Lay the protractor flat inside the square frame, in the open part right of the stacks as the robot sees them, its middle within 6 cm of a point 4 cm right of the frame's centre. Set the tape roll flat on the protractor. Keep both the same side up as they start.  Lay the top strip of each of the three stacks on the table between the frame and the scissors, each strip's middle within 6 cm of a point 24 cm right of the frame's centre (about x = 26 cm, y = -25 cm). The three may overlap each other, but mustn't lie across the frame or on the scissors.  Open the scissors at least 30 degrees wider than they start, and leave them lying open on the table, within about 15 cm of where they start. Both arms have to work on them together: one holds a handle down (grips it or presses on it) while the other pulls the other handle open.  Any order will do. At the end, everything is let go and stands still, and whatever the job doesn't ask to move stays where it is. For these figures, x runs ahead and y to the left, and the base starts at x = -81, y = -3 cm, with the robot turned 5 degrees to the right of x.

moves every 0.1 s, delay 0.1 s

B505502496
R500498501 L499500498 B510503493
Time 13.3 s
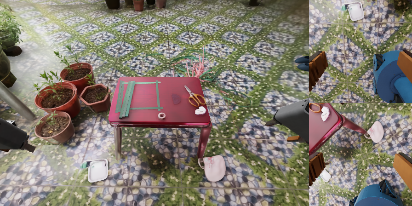C549 R603608314499592539576526440068 L403609300501599511600499498068 E500548

R501498501 L499500498 B514504491
L499500500 B517505490
B518505489
B518505489
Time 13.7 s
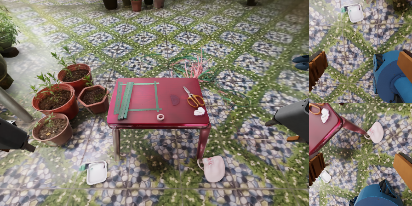C549 R601604311499592539575526440068 L401605298501599512600499497068 E500548

B518505489
B518505489
B518506489
B518506489
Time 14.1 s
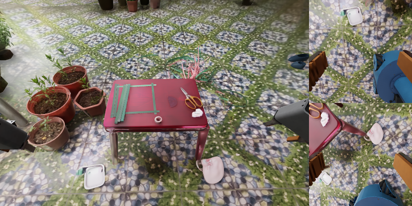C549 R600605311499592539576526440068 L400606297501599511600500498068 E500548

B518506489
B518505489
B518505490
B518505489
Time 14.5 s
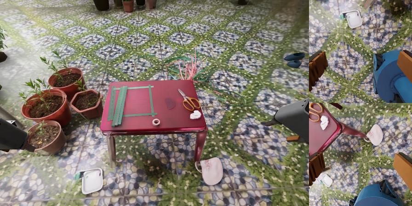C549 R601605314499592539576526441068 L401606299501599511600500499068 E500548

B518505489
B518506489
B518506489
B518506489
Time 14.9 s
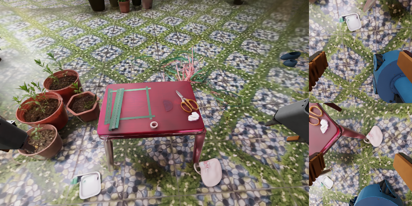C548 R600607310499592539575526440068 L399607297501599511600500497068 E500548

B518505489
B518505489
B518505489
B518505489
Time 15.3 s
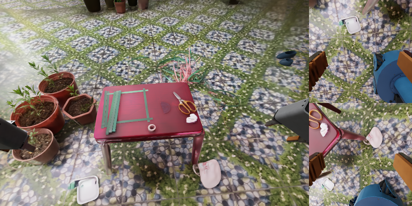C549 R600607310499592539575526440068 L400607298501599511600500497068 E500548

B518506489
B518506489
B518506490
B518505490
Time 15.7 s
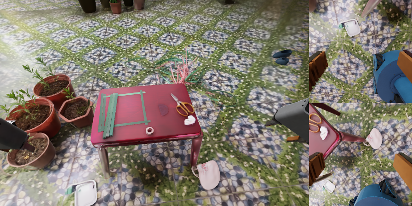C548 R600606312499592539576526441068 L400606297501599511600500499068 E500548

B518505489
B518505489
B517505489
B517506489
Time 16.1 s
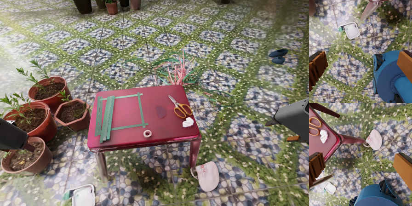C548 R601604312499592539576526440068 L401605298501599511600500498068 E500548

B517506489
B518506489
B518506489
B518505489
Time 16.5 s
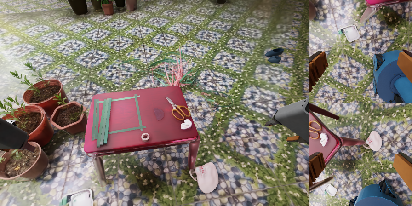C549 R601606310499592539576526441068 L401607295501599511600500499068 E500548

B518505489
B518505490
B518505490
B518506489
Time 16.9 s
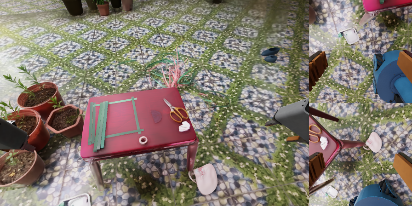C548 R599604309499592539576526440068 L399605295501599511600500498068 E500548

B518506489
B518506489
B518505489
B518505489
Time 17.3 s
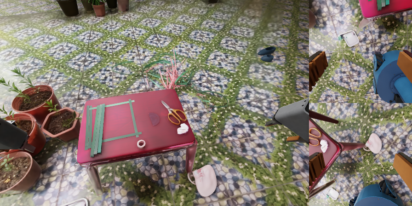C550 R601607311499592539576526441068 L401608296501599511600500499068 E500548

B517505489
B517505489
B517506489
B518506489
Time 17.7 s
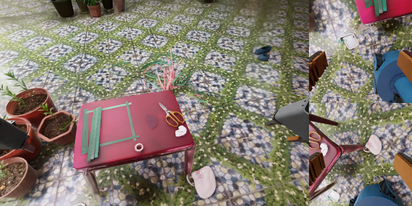C548 R599605311499592539575526440068 L399605298501599511600500497068 E500548

B518506489
B518506490
B518505489
B518505489
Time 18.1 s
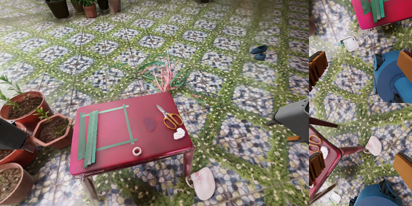C549 R602609313499592539575526440068 L401610300501599511600500497068 E500548

B518505489
B518505489
B518505489
B518505489
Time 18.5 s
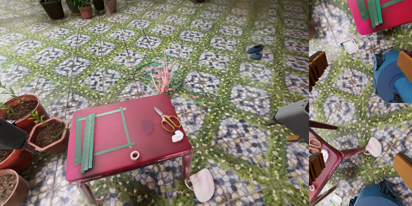C549 R597608307499592539576526440068 L397609293501599511600500498068 E500548

B518505489
B518505489
B518505489
B518505489
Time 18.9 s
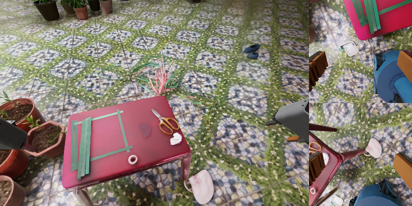C548 R600600313499592539576526440068 L400600299501599511600500498068 E500548

B518504490
B518504489
B518504489
B518504489
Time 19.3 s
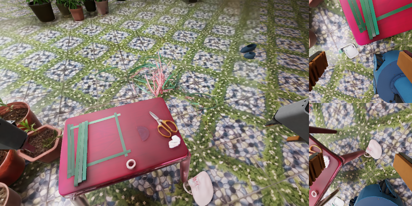C549 R602605312499592539576526440068 L402606297501599511600500498068 E500548

B518504489
B518504489
B518504489
B518504489
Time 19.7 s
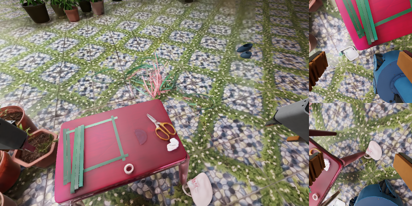C547 R603603315499592539576526441068 L403604299501599511600500499068 E500548

B518504489
B518504489
B518504489
B518504489
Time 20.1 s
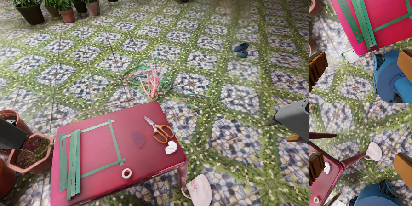C549 R597602309499592539576526441068 L397603294501599511600500499068 E500548

B518504490
B518504490
B518504489
B518504489
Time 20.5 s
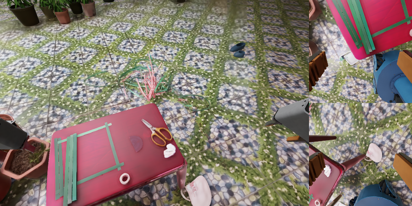C549 R601606310499592539576526440068 L401607297501599511600500498068 E500548

B518504489
B518504489
B518504489
B519504489
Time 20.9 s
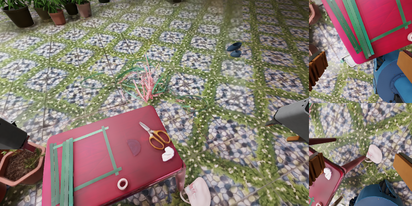C548 R603604311499592539576526440068 L403604297501599511600500498068 E500548

B519504489
B519504489
B518504489
B518504489
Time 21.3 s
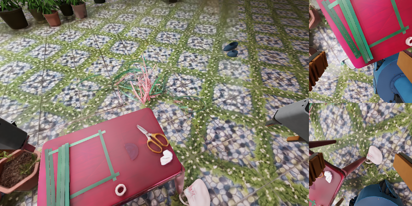C548 R597602317499592539576526441068 L397603302501599511600500499068 E500548

B518504489
B518504489
B518504489
B518504490
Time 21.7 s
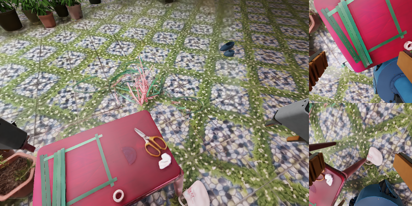C549 R599611310499592539576526440068 L399612295501599511600500498068 E500548

B518504489
B518505489
B519505489
B519505489
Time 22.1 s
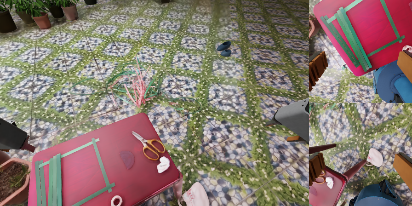C549 R600606310499592539576526440068 L400607297501599511600500498068 E500548

B519504489
B518504489
B518504489
B518504489
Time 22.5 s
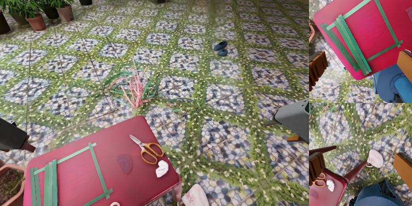C549 R599607311499592539576526440068 L399608297501599511600500498068 E500548

B518504489
B518504489
B518504490
B518504489
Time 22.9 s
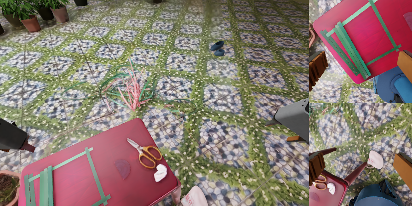C549 R601605312499592539576526440068 L401605297501599511600500498068 E500548

B519504489
B519504489
B519504489
B518504489
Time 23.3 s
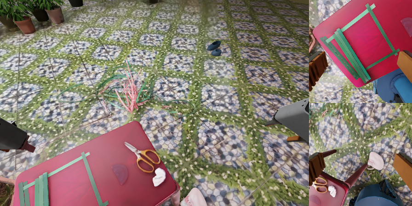C549 R600606314498592539577526442068 L400606296500599511600500500068 E500548

B513503492
B508502496
hold
hold
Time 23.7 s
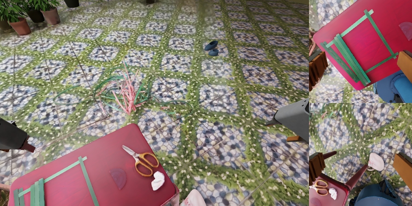C549 R599605314498592539577526441068 L399605297500599511600500500068 E501549

hold
hold
E591618
E591618
E545571
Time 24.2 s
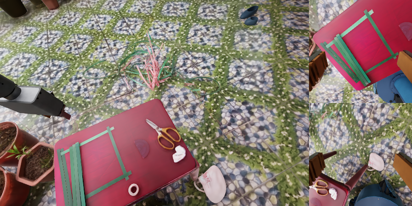C556 R605601299504592539568526432068 L405602309502599511599500486068 E510559

E509518
hold
hold
L501502502
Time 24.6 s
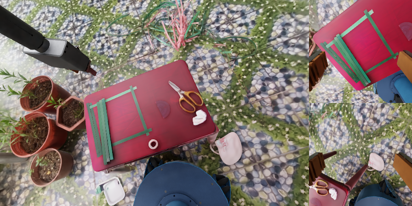C567 R612598286509592538558526423068 L415599323504599511596500473068 E518571

L506508506500497500500
L513515512499493500500
L520523516498491500500
L526531518498490500500
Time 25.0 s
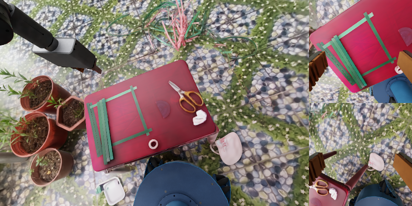C567 R615599286508592538559526424068 L421605324503599510598499482068 E518571

L532540517498488501500
L539548514498486501500
L544555508498486500500
L547559501498487500500
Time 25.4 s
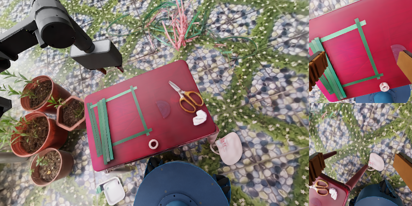C567 R615599286508592538559526424068 L435623331500600508600499503068 E518571

L548562492498487500500
L549563483498487500500
L549561475497487500500
L547556469497488499500
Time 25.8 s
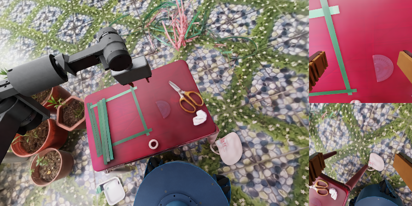C567 R615599286508592538559526424068 L456650328499600504597500525068 E518571

L542549466498490499500
L536541466498492500500
L529531469498493500500
L522521475499495499500
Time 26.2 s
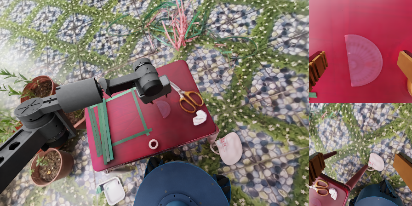C567 R615599286508592538559526424068 L472670314500600501592500540068 E518571

L513512485
L504505495
hold
hold
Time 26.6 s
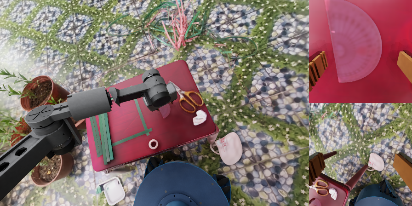C567 R615599286508592538559526424068 L477674309500600500590499543068 E518571

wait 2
L499505499
L496515498
L495516498
L498507499
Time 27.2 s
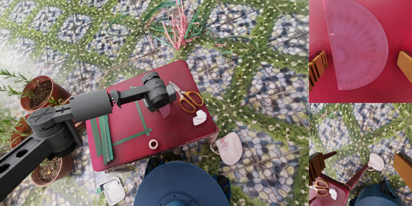C567 R615599286508592538559526424068 L476678308500600501590499543068 E518571

hold
hold
hold
hold
L500501500500499500480
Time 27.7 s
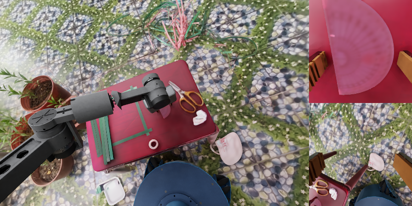C567 R615599286508592538559526424068 L476679308500600501590500543068 E518571

L500501500500499500480
L500500500500500500493
L500500500500500500493
L500500500500500500493
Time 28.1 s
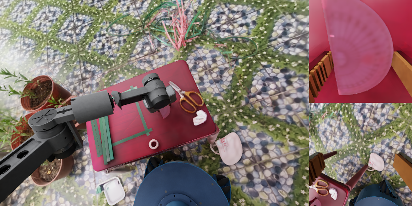C567 R615599286508592538559526424068 L475679308500600500590500543056 E518572

L501498500
L501495500
L500493500
L499491500
L497490500
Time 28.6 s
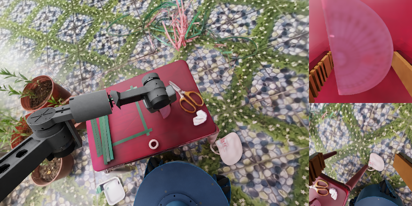C567 R615599286508592538559526424068 L476677308500600501590499543056 E518572

L495491500
L492491500
L490491499
L494495500
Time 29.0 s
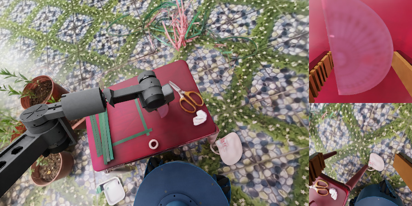C567 R615599286508592538559526424068 L473673308500600501590499543056 E518572

L498499500
hold
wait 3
L496501501
L485503503
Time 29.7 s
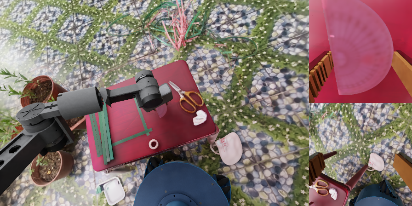C567 R615599286508592538559526424068 L472672308500600501590499543056 E518572

L472506504
L459508504
L450508502
L444506499
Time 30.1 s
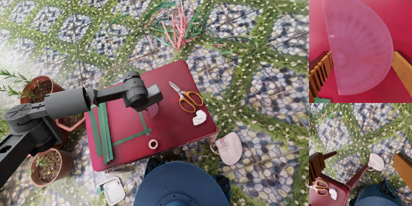C567 R613598286509592538558526423068 L456674311501600501591499542056 E518572

L442503496
L442501494
L448499491
L455497491
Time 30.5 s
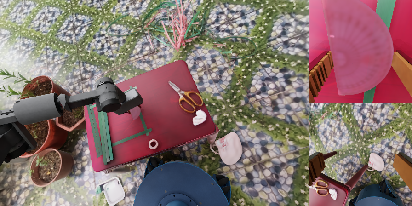C567 R613598286509592538558526423068 L432675309501600501591499542056 E518572

L468496491
L481498494
L493500498
hold
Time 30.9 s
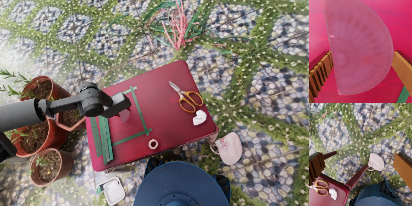C567 R613598286509592538558526423068 L421674306500600501590500543056 E518572

hold
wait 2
L500503500
L500505501
L500506500
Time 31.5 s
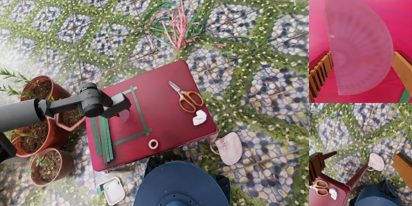C567 R615599286508592538559526424068 L423675304500600501590500544056 E518572

L500507500
L500506500
L500505500
L500504500
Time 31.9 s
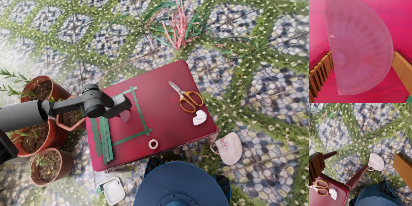C567 R615599286508592538559526424068 L423678304500600501590500544056 E518572

L500503500
L500502500500501500514
L500500500500501500513
hold
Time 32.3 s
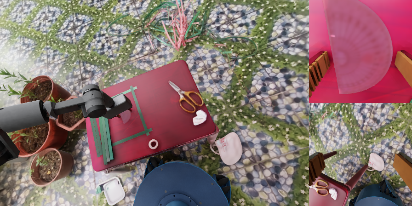C567 R615599286508592538559526424068 L423679304500600501590500543066 E518572

hold
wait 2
L500498500
L500496500
L500493499
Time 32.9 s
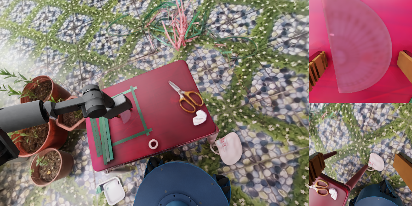C567 R615599286508592538559526424068 L423679303500600501590499543068 E518572

L500492499
L501492499
L502491499
L501495499
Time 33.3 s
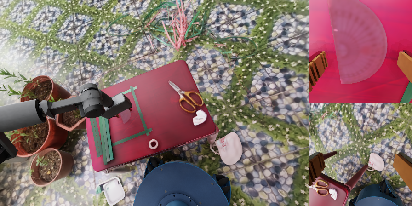C567 R615599286508592538559526424068 L424675303500600501591499542068 E518572

hold
hold
hold
L509501491499501501500
L533503467497504502500
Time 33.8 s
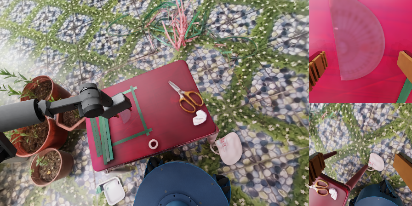C567 R615599286508592538559526424068 L424674302500600500590500543068 E518572

L560501441497508502500
L574493427499510501500
L575483426501508499500
L564478438502505497500
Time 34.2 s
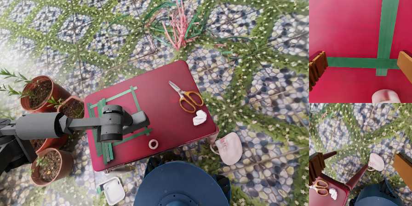C567 R615599286508592538559526424068 L449672277497600498594503534068 E518572

L541483461502504497500
L516492485
L504498497
hold
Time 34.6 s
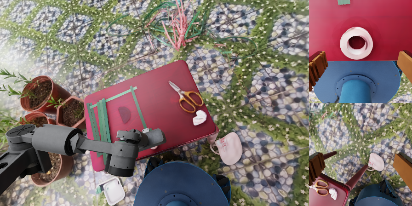C567 R615599286508592538559526424068 L464667263500600500595500530068 E518572

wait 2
L498511501
L495533500
L493536498
L496517498
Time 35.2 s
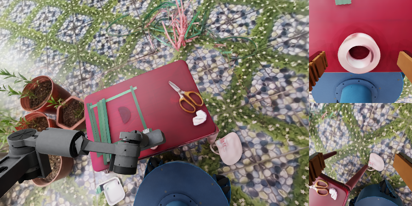C567 R615599286508592538559526424068 L462675264500600501595500530068 E518572

L499503499
hold
hold
hold
L500500500500500500470
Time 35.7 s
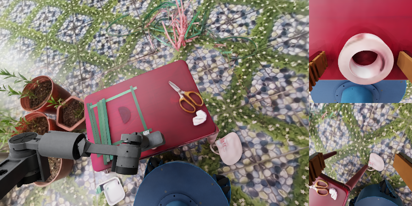C567 R615599286508592538559526424068 L462678263500600500595500530068 E518572

L501500500500500500470
L501500500500500500491
L500500500500500500495
L500500500500500500495
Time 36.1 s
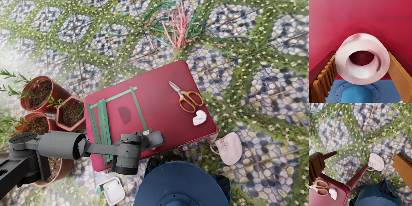C567 R615599286508592538559526424068 L462678263500600500595500530043 E518572

L500500500500500500495
L500498500500500500505
L500495500
L500492500
L500491500
L499490501
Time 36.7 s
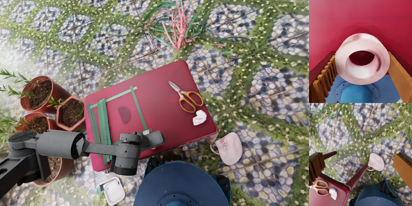C567 R615599286508592538559526424068 L462675263500600501595500530043 E518572

L499490501
L498491502
L497490503
L496490505
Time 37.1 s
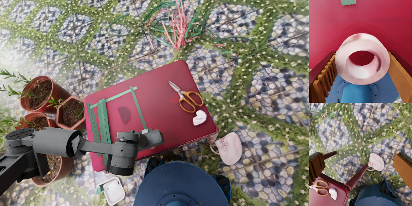C567 R615599286508592538559526424068 L461671264500600500596500530043 E518572

L495490506
L496495503
hold
hold
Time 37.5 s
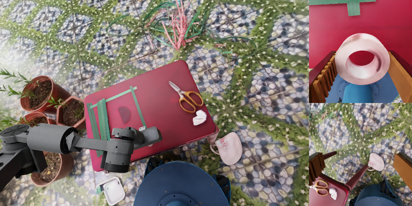C567 R615599286508592538559526424068 L460668265500600501595500530043 E518572

hold
L498501503
L490505510499503501500
L479509520498506502500
L470511530499507502500
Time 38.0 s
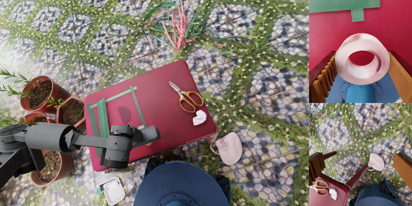C567 R615599286508592538559526424068 L457669268499600499597501526043 E518572

L464511536499507501500
L459509540499507501500
L457506543499506500500
L458503543500505499500
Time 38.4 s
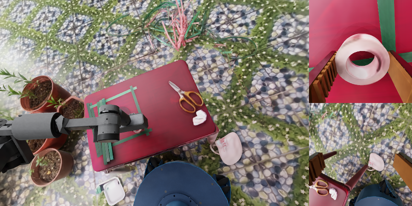C567 R615599286508592538559526424068 L441673284498600498599503513043 E518572

L461500540501505499500
L466498535502504498500
L473497527502502498500
L484497515
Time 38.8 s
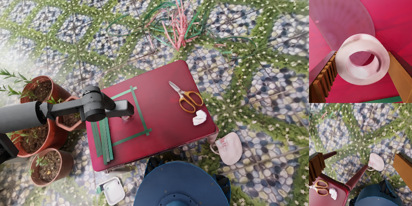C567 R615599286508592538559526424068 L425673300500600500600500506043 E518572

L494499506
hold
hold
hold
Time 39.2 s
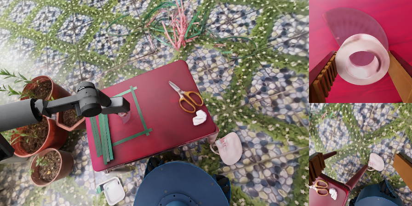C567 R615599286508592538559526424068 L422673303500600500600500506043 E518572

hold
L502502501
L503505502
L502506501
L501505501
L500505500
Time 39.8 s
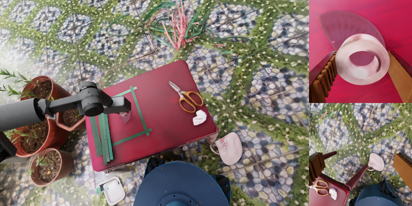C567 R615599286508592538559526424068 L423675304500600500600500506043 E518572

L500506500
L500504500
L500503500
L500502500500501500519
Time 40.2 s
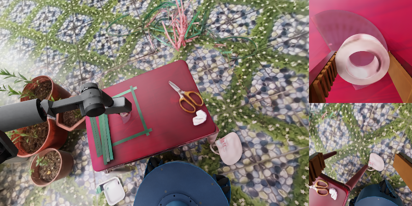C567 R615599286508592538559526424068 L423676304500600500600500506043 E518572

L500500500500501500519
L500500500500500500505
hold
hold
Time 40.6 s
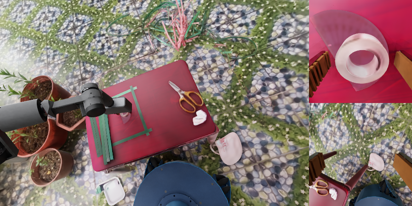C567 R615599286508592538559526424068 L423677304500600500600500506062 E518572

hold
L500497500
L500494500
L501492500
L500490500
L500493500
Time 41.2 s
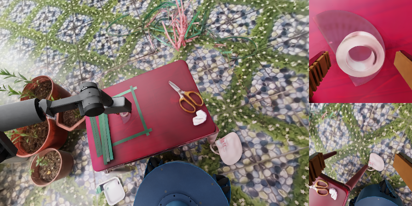C567 R615599286508592538559526424068 L424674303501600500600499505062 E518572

L500496500
L499495499
L498493498
L497496498
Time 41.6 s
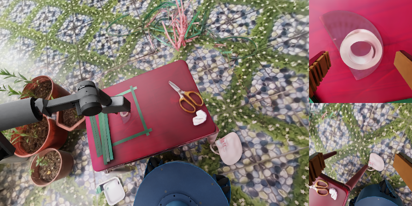C567 R615599286508592538559526424068 L423672303501600500600499505062 E518572

L497499498
L498499498
L498499499
L499499499
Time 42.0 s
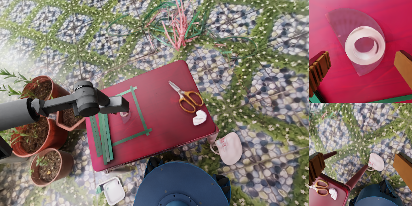C567 R615599286508592538559526424068 L422671303501600500600499505062 E518572

L499499499
L498499498
L498499498
L498499499
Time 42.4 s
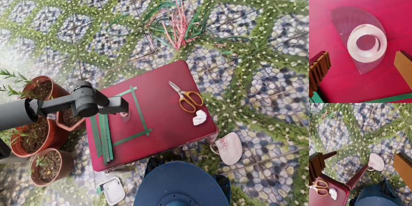C567 R615599286508592538559526424068 L422670302501600500600499505062 E518572

L498499499
L499499499
L499499499
L498499499
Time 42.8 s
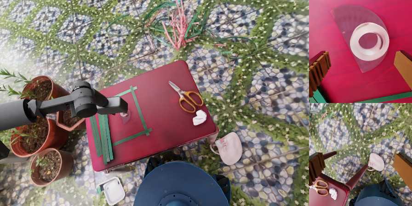C567 R615599286508592538559526424068 L421670302501600500600499505062 E518572

L499500499
hold
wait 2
L493502495500498500500
L474507483500493500500
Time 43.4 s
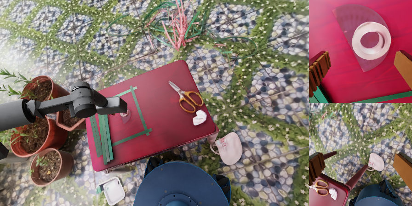C567 R615599286508592538559526424068 L420669301501600500600499506062 E518572

L455510470500489500500
L447507462500488501500
L453502463500489501500
L469499474500493500500
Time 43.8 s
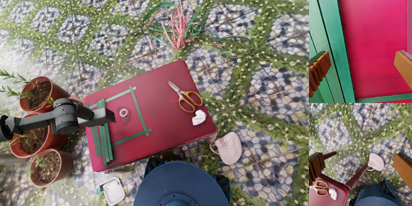C567 R612598287509592538558526423068 L400671291501600501598499520062 E518572

L487500489
L497500498
hold
hold
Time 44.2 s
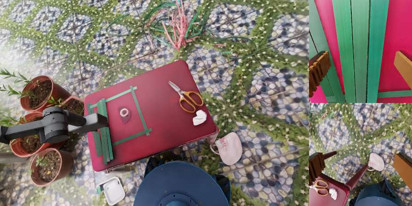C567 R615599286508592538559526424068 L397672284500600501597500526062 E518572

hold
L500505499
L498513499
L498513499
L500506499
hold
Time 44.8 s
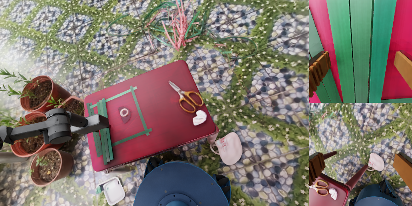C567 R615599286508592538559526424068 L397676283501600501597499526062 E518572

hold
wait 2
L500500500500499500495
L500500500500499500495
L499500500500500500495
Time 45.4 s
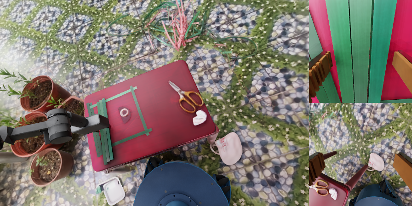C567 R615599286508592538559526424068 L397676283501600501596499526058 E518572

L500500500500500500495
L500500500500500500495
L500500500500500500495
L500500500499500500495
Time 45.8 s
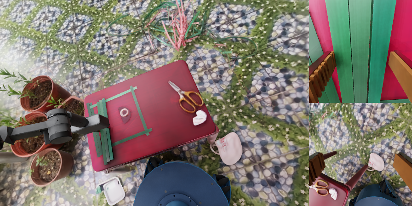C567 R615599286508592538559526424068 L397676283501600501597499526050 E518572

L500500500500500500495
L500500500500500500495
L499500500500500500495
L500501500500500500495
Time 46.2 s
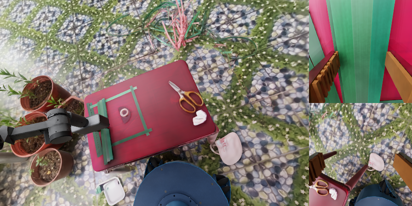C567 R615599286508592538559526424068 L397676283501600501597499526043 E518572

L500501499500500500495
L500500500500500500495
L500500500500500500495
L500497500500500500509
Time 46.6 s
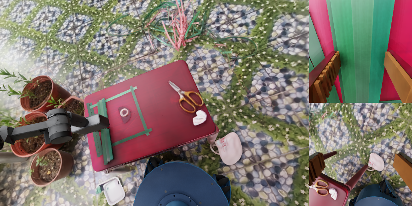C567 R615599286508592538559526424068 L397676283501600501597499526042 E518572

L500494500
L500491500
L500489500
L500494500
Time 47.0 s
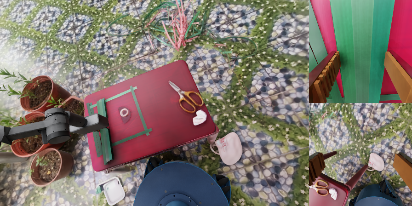C567 R615599286508592538559526424068 L397673283501600500597499526042 E518572

hold
hold
hold
L500497500
L500495500
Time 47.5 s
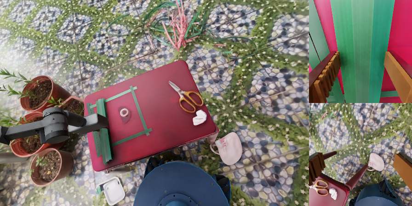C567 R615599286508592538559526424068 L397672283501600500597499526042 E518572

L501492501
L502490501
L503489502
L504489503
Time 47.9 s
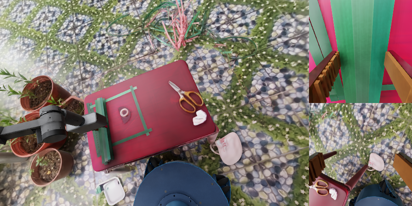C567 R615599286508592538559526424068 L398668284501600500597499526042 E518572

L505489503
L506489503
L507490504
L508490505
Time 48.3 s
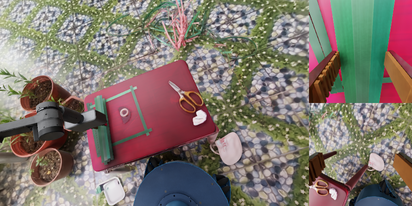C567 R615599286508592538559526424068 L400664285500600500597500526042 E518572

L506493503
L502498501
hold
hold
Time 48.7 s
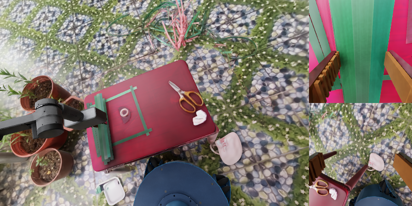C567 R615599286508592538559526424068 L401661286500600501597500526042 E518572

hold
L501501502
L505505508
L510509515
L516511521
L523513527
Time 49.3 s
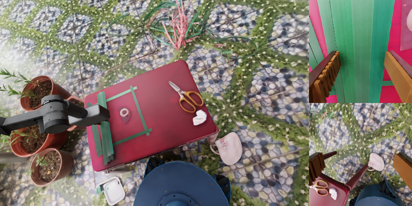C567 R615599286508592538559526424068 L404664291500600501596500526042 E518572

L530514531
L537513532500499500500
L543511532
L548508531
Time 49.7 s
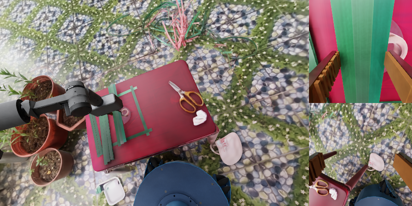C567 R615599286508592538559526424068 L417670304500600501596500527042 E518572

L552505528
L555502524
L556498520
L554495514
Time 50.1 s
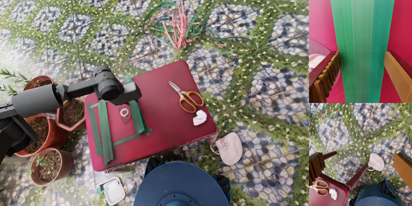C567 R615599286508592538559526424068 L439672316500600501596500528042 E518572

L549493509
L543492506
L535492503
L526494501
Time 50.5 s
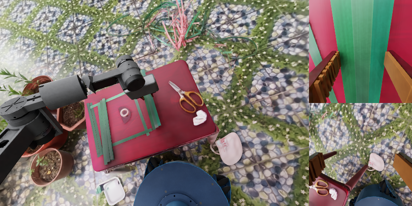C567 R615599286508592538559526424068 L458669320500600501596500527042 E518572

L515497500
L507499500
hold
hold
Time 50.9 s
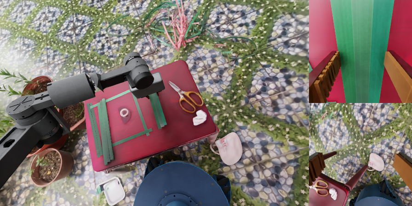C567 R615599286508592538559526424068 L464667321500600501596500527042 E518572

hold
hold
L500504500
L500509500
L500507500
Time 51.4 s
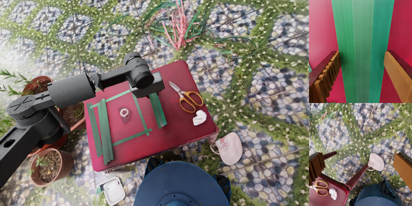C567 R615599286508592538559526424068 L464668321500600501596500527042 E518572

L500506500
L501507500
L501507500
L500504500
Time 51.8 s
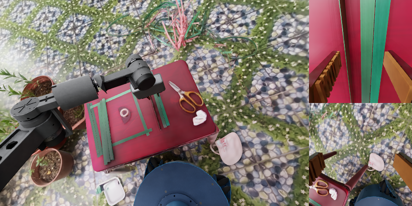C567 R615599286508592538559526424068 L464671321500600500596500527041 E518572

L500504500
L500506500
L501506500
L501505501
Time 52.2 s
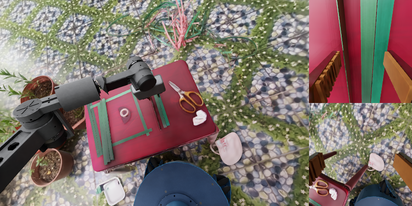C567 R615599286508592538559526424068 L464674321500600500596500527041 E518572

L500503500
L500503500
L500504500
L500503500
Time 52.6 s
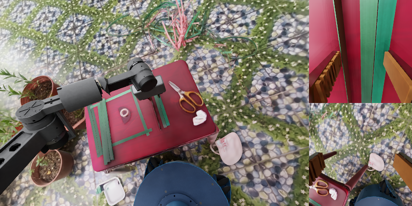C567 R615599286508592538559526424068 L464675321500600500596500527041 E518572

L500503500
L501503500
L500502500
L500503500
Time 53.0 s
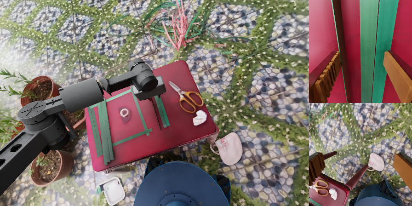C567 R615599286508592538559526424068 L464676321500600501596500527041 E518572

L501504500
L501503499
L500504499
L500505499
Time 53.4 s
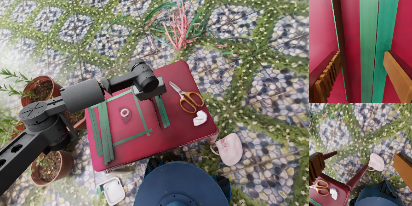C567 R615599286509592538559526424068 L465676321500600501596500527041 E518572

L500506499
R500502499 L500507499
R500502499 L499507499 B501500494
R500502500 L499508499 B501500493
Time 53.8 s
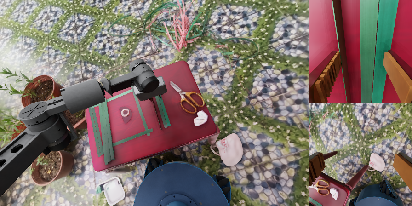C567 R615599286509592538559526424068 L465676322501600501596499527041 E518572

R500502500 L499509499 B501500492
R500503499 L499509498499500500513 B501500491
R500503499 L498509499499500500513 B501500490
R500502500 L498507499 B501500488
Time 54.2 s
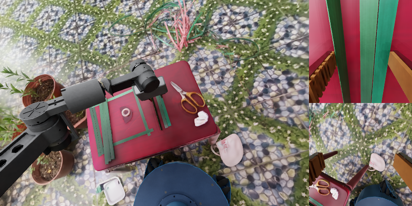C567 R615599286509592538559526424068 L465678322501600501596499527052 E518572

L499503498 B501500488
L500502499 B501500492
R500502499 B501500494
hold
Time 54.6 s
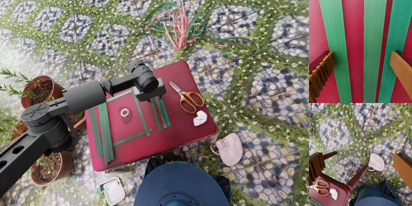C567 R615599286509592538559526424068 L464679322500600500596500527054 E518572

L500502499
L500502499
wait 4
L500501499
hold
L500502498
L500502498
hold
hold
hold
L500499499
L500497499
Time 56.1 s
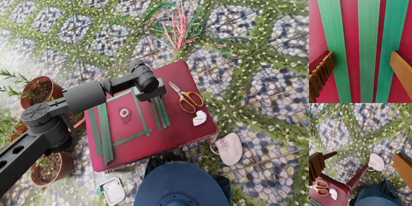C567 R613598287509592538558526423068 L462678323500600500597499526054 E518572

L500495499
L501493499
L501493499500500500460
L502493499500500500460
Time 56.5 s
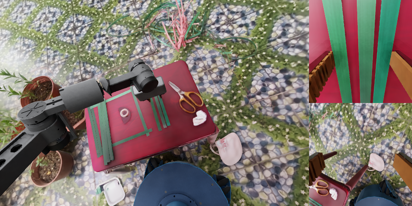C567 R613598287509592538558526423068 L462675323501600500597499526041 E518572

L501496500500500500472
L500500500500500500483
hold
hold
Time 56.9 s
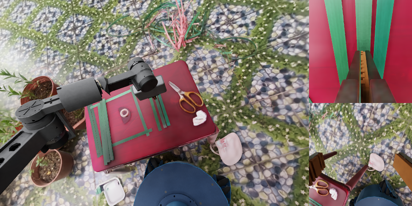C567 R613598287509592538558526423068 L463673323501600501597499526000 E518572

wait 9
L502502499501503500500
L507504500504510499500
L515505502508519498500
L524505501511527497500
L534503498513532496500
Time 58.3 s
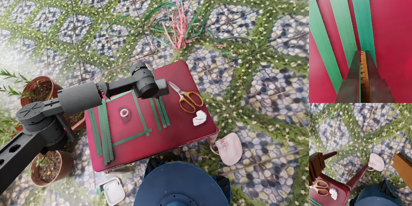C567 R613598287509592538558526423068 L468674324504599510600495504000 E518572

L542499493515536495500
L548493487517537494500
L550488483517536493500
L548484480516534493500
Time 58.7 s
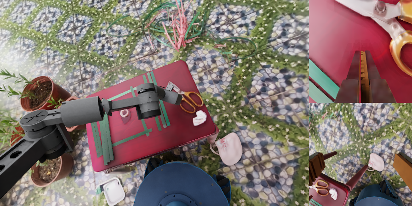C567 R613598287509592538558526423068 L487671320523594527586493450000 E518572

L542483478514528493500
L533484480511521494500
L518491487506512497500
L506498495502504499500
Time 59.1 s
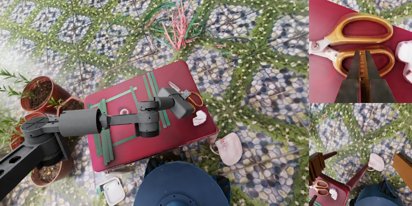C567 R613598287509592538558526423068 L503664312542585532561499421000 E518572

hold
hold
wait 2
R499503503500499500500
R497508512500496499500
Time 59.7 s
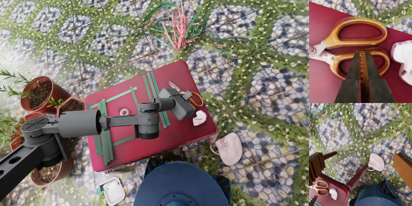C567 R613598287509592538558526423068 L504663311543584532559500419000 E518572

R493515523501492498500
R487522533502489497500
R479530541502485496500
R471539545502482495500
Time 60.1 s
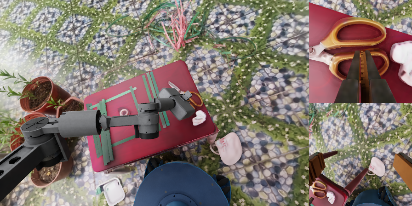C567 R609605299507591542569526433068 L504664311543584532559500419000 E518572

R460548546502479495500
R450554543503477495500
R443558538504476495500
R431561529504474495500
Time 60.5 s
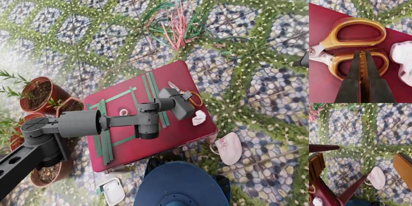C567 R592625319500588548589521461068 L504664311543584532559500419000 E518571

R422562520504474495500
R417559510504474496500
R414554500504475497500
R415547492505477498500
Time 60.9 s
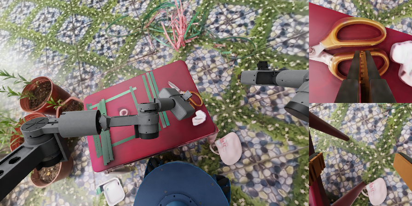C567 R560650327487585551599515500068 L504664311543584532559500419000 E518571

R420539486505479498500
R428532483504481499500
R440523483503485500500
R455515485503490500500
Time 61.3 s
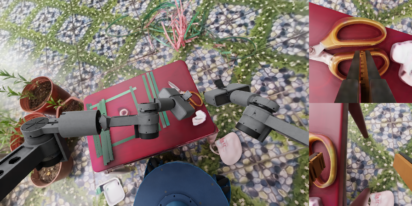C567 R528666322474582551595511530068 L504664311543584532559500419000 E518571

R474508490502494500500
R490503496
R498501499
hold
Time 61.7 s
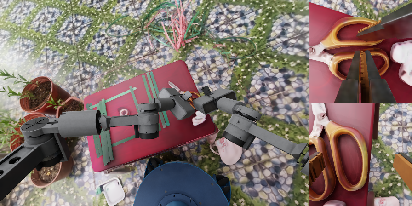C567 R518668319470580551592510538068 L504664311543584532559500419000 E518571

hold
hold
R499501500500500500462 L497503499
R500501499500500500462 L495506499
R500500499500500500487 L494507500500501501500
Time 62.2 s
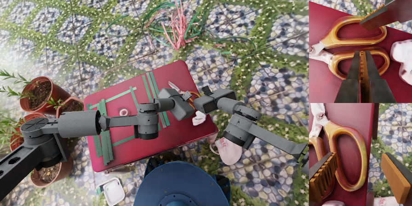C567 R518668319470580551592510538038 L503664311544584532559500419000 E518571

L494507499
R501505500 L496508499
R502507501 L499509500
R501507501 L500509500
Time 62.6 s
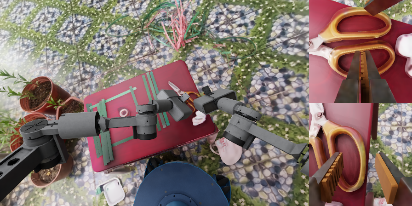C567 R519669319470580552592510538031 L501667311543585531559500419000 E518571

R501506501 L500508499
R500505499 L500507499
R499505499 L500506499
R500505499 L500506500
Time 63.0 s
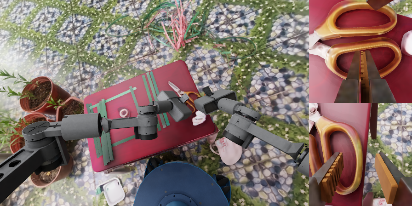C567 R519672319470580552592510538031 L501670311543585531559500419000 E518571

R500504499 L499506500
R499504500 L499505499
R499504500 L500505499
R499503499 L500504500
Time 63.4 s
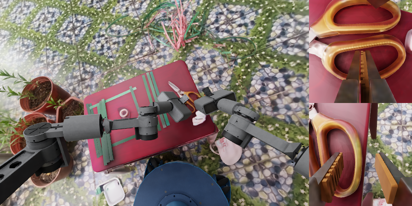C567 R519673320470580552592510538031 L501672311543585531559500419000 E518571

R500503499 L500503500
R500503499 L500503500
R499502499 L500503499
R499502499 L499503499
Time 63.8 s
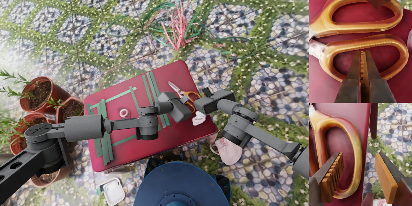C567 R519674320470580552592510538031 L501674311543585531559500419000 E518571

R500503499 L499503500
R500503499 L500503500
R499502500 L500504500
R499502500 L500503499
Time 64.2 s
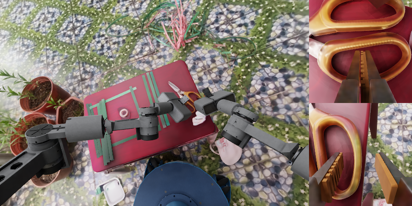C567 R519675320470580552592510538031 L501675311543585531559500419000 E518571

R500503499 L500503499
R500503499 L500503500
R499502499 L500503500
R499502499 L499503500
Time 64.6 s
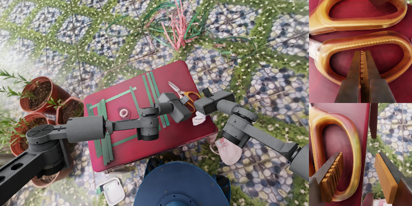C567 R519676320470580552592510538031 L501676311543585531559500419000 E518571

R500502500 L499503499
L500502499
hold
hold
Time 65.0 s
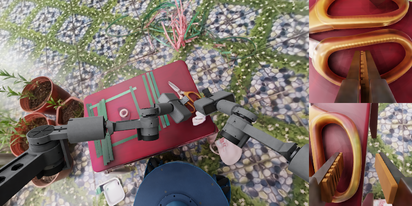C567 R519676320470580552592510538031 L501676311543585531559500419000 E518572

hold
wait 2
R500501499499500500469
R500501499499500500469
R500501500500500500493
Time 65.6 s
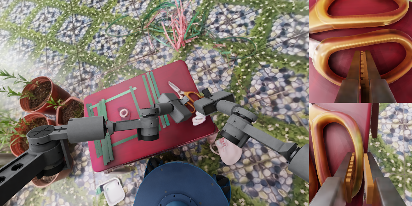C567 R519676319470580551592510538008 L501676311543585531559500419000 E518572

R500501500500500500493
R500501499500500500493
L494501498500504500500
L488501497500508500500
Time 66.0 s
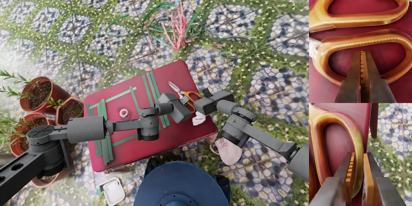C567 R519676319470580551592510538008 L501676311544584531557501418000 E518572

L486501498499508500500
L487501498499507500500
L492501499500504500500
L493501500500504500500
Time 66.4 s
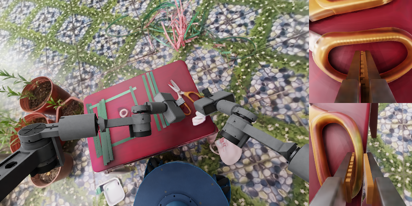C567 R519676319470581551592510538008 L496677310547585525547500412000 E518572

L491500500500506500500
L491500500500505500500
L492501500499504500500
L492501501499504500500
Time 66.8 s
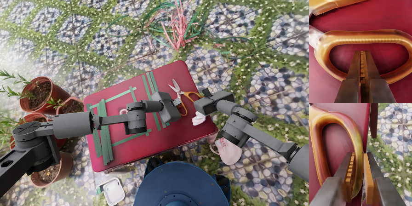C567 R519676319470581551592510538008 L493677310549585522540501408000 E518572

L493500501500504500500
L494501500500503500500
L495501500500503500500
L495500501500503500500
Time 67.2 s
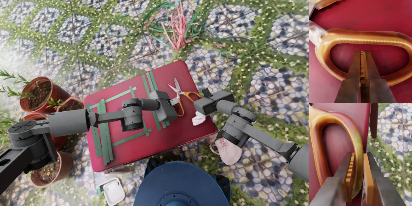C567 R519676319470581551592510538008 L490677310550585519535501406000 E518572

L495501501499503500500
L495501501
L496500501500502499500
L497500501
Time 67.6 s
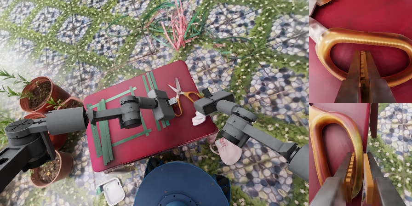C567 R519676319470581551592510538008 L488677310551585516530500405000 E518572

L497501500500501500500
L498501500
L498501500499502500500
L498500500
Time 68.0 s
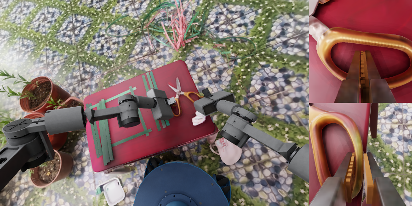C567 R519676319470581551592510538008 L488677311552584515528500404000 E518572

L497500501
L497501501500501500500
L498501500500502500500
L498501500
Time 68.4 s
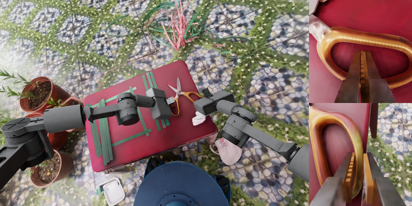C567 R519676319470581551592510538008 L487677311552584514526500403000 E518572

L498501501500501500500
L497500501500502500500
L497500501
L497501501500501500500
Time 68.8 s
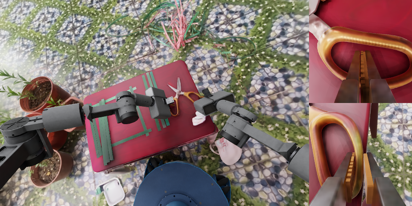C567 R519676319470581551592510538008 L486677311552584513523500403000 E518572

hold
hold
hold
hold
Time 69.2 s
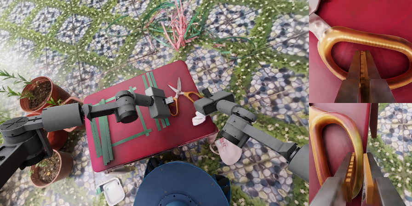C567 R519676319470581551592510538008 L485677311552584512522500403000 E518572

hold
R499501500500500500519 L501500499
R500501500500500500519 L502501499
R499498499500499500505 L501498500
R500497499 L500494500
R501493500 L500490500
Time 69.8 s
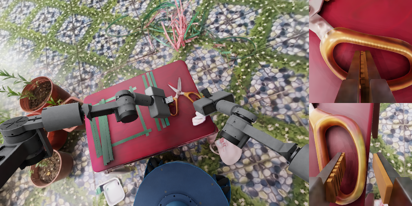C567 R518676319469580551592510538026 L485676312552584512523500403000 E518572

R501490500 L499488500
R501488501 L499488500
R501488500 L500489500
R501489499500500500540 L498489499500500501540
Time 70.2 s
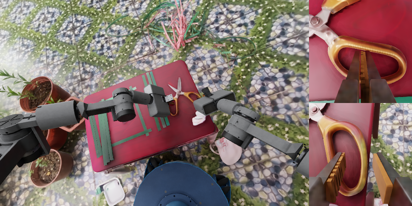C567 R518671319469580551592511539026 L486670312553584512523500403000 E518572

R502489498500500500540 L497488499500500501540
R503489495500500500516 L494489499500500500540
R502490493 L492490499500500500528
R504492492 L491492499500500500511
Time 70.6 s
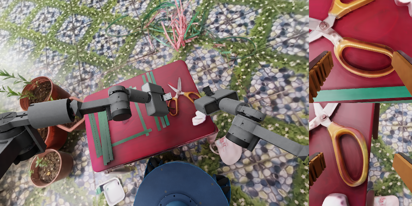C567 R519666317469580551592511539067 L484665311552585512523500403061 E518572

R504493492 L491492498
R503497496 L494496499
L498500500
hold
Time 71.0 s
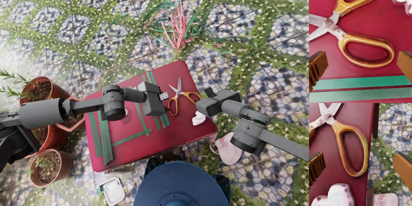C567 R520664314469580551592511539067 L481663311552584513522501403067 E518572

hold
hold
hold
hold
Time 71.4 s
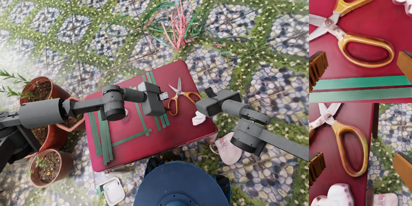C567 R520664314469580551592511539067 L481663311552584513522501403067 E518572

hold
hold
hold
hold
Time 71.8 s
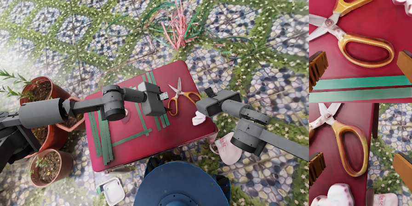C567 R520664314469580551592511539067 L481663311552584513522501403067 E518572

hold
hold
hold
hold
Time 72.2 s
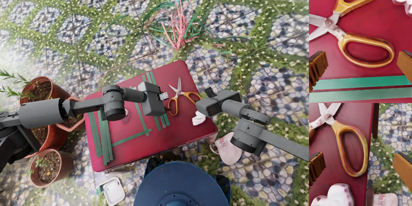C567 R520664314469580551592511539067 L481663311552584513522501403067 E518572

done
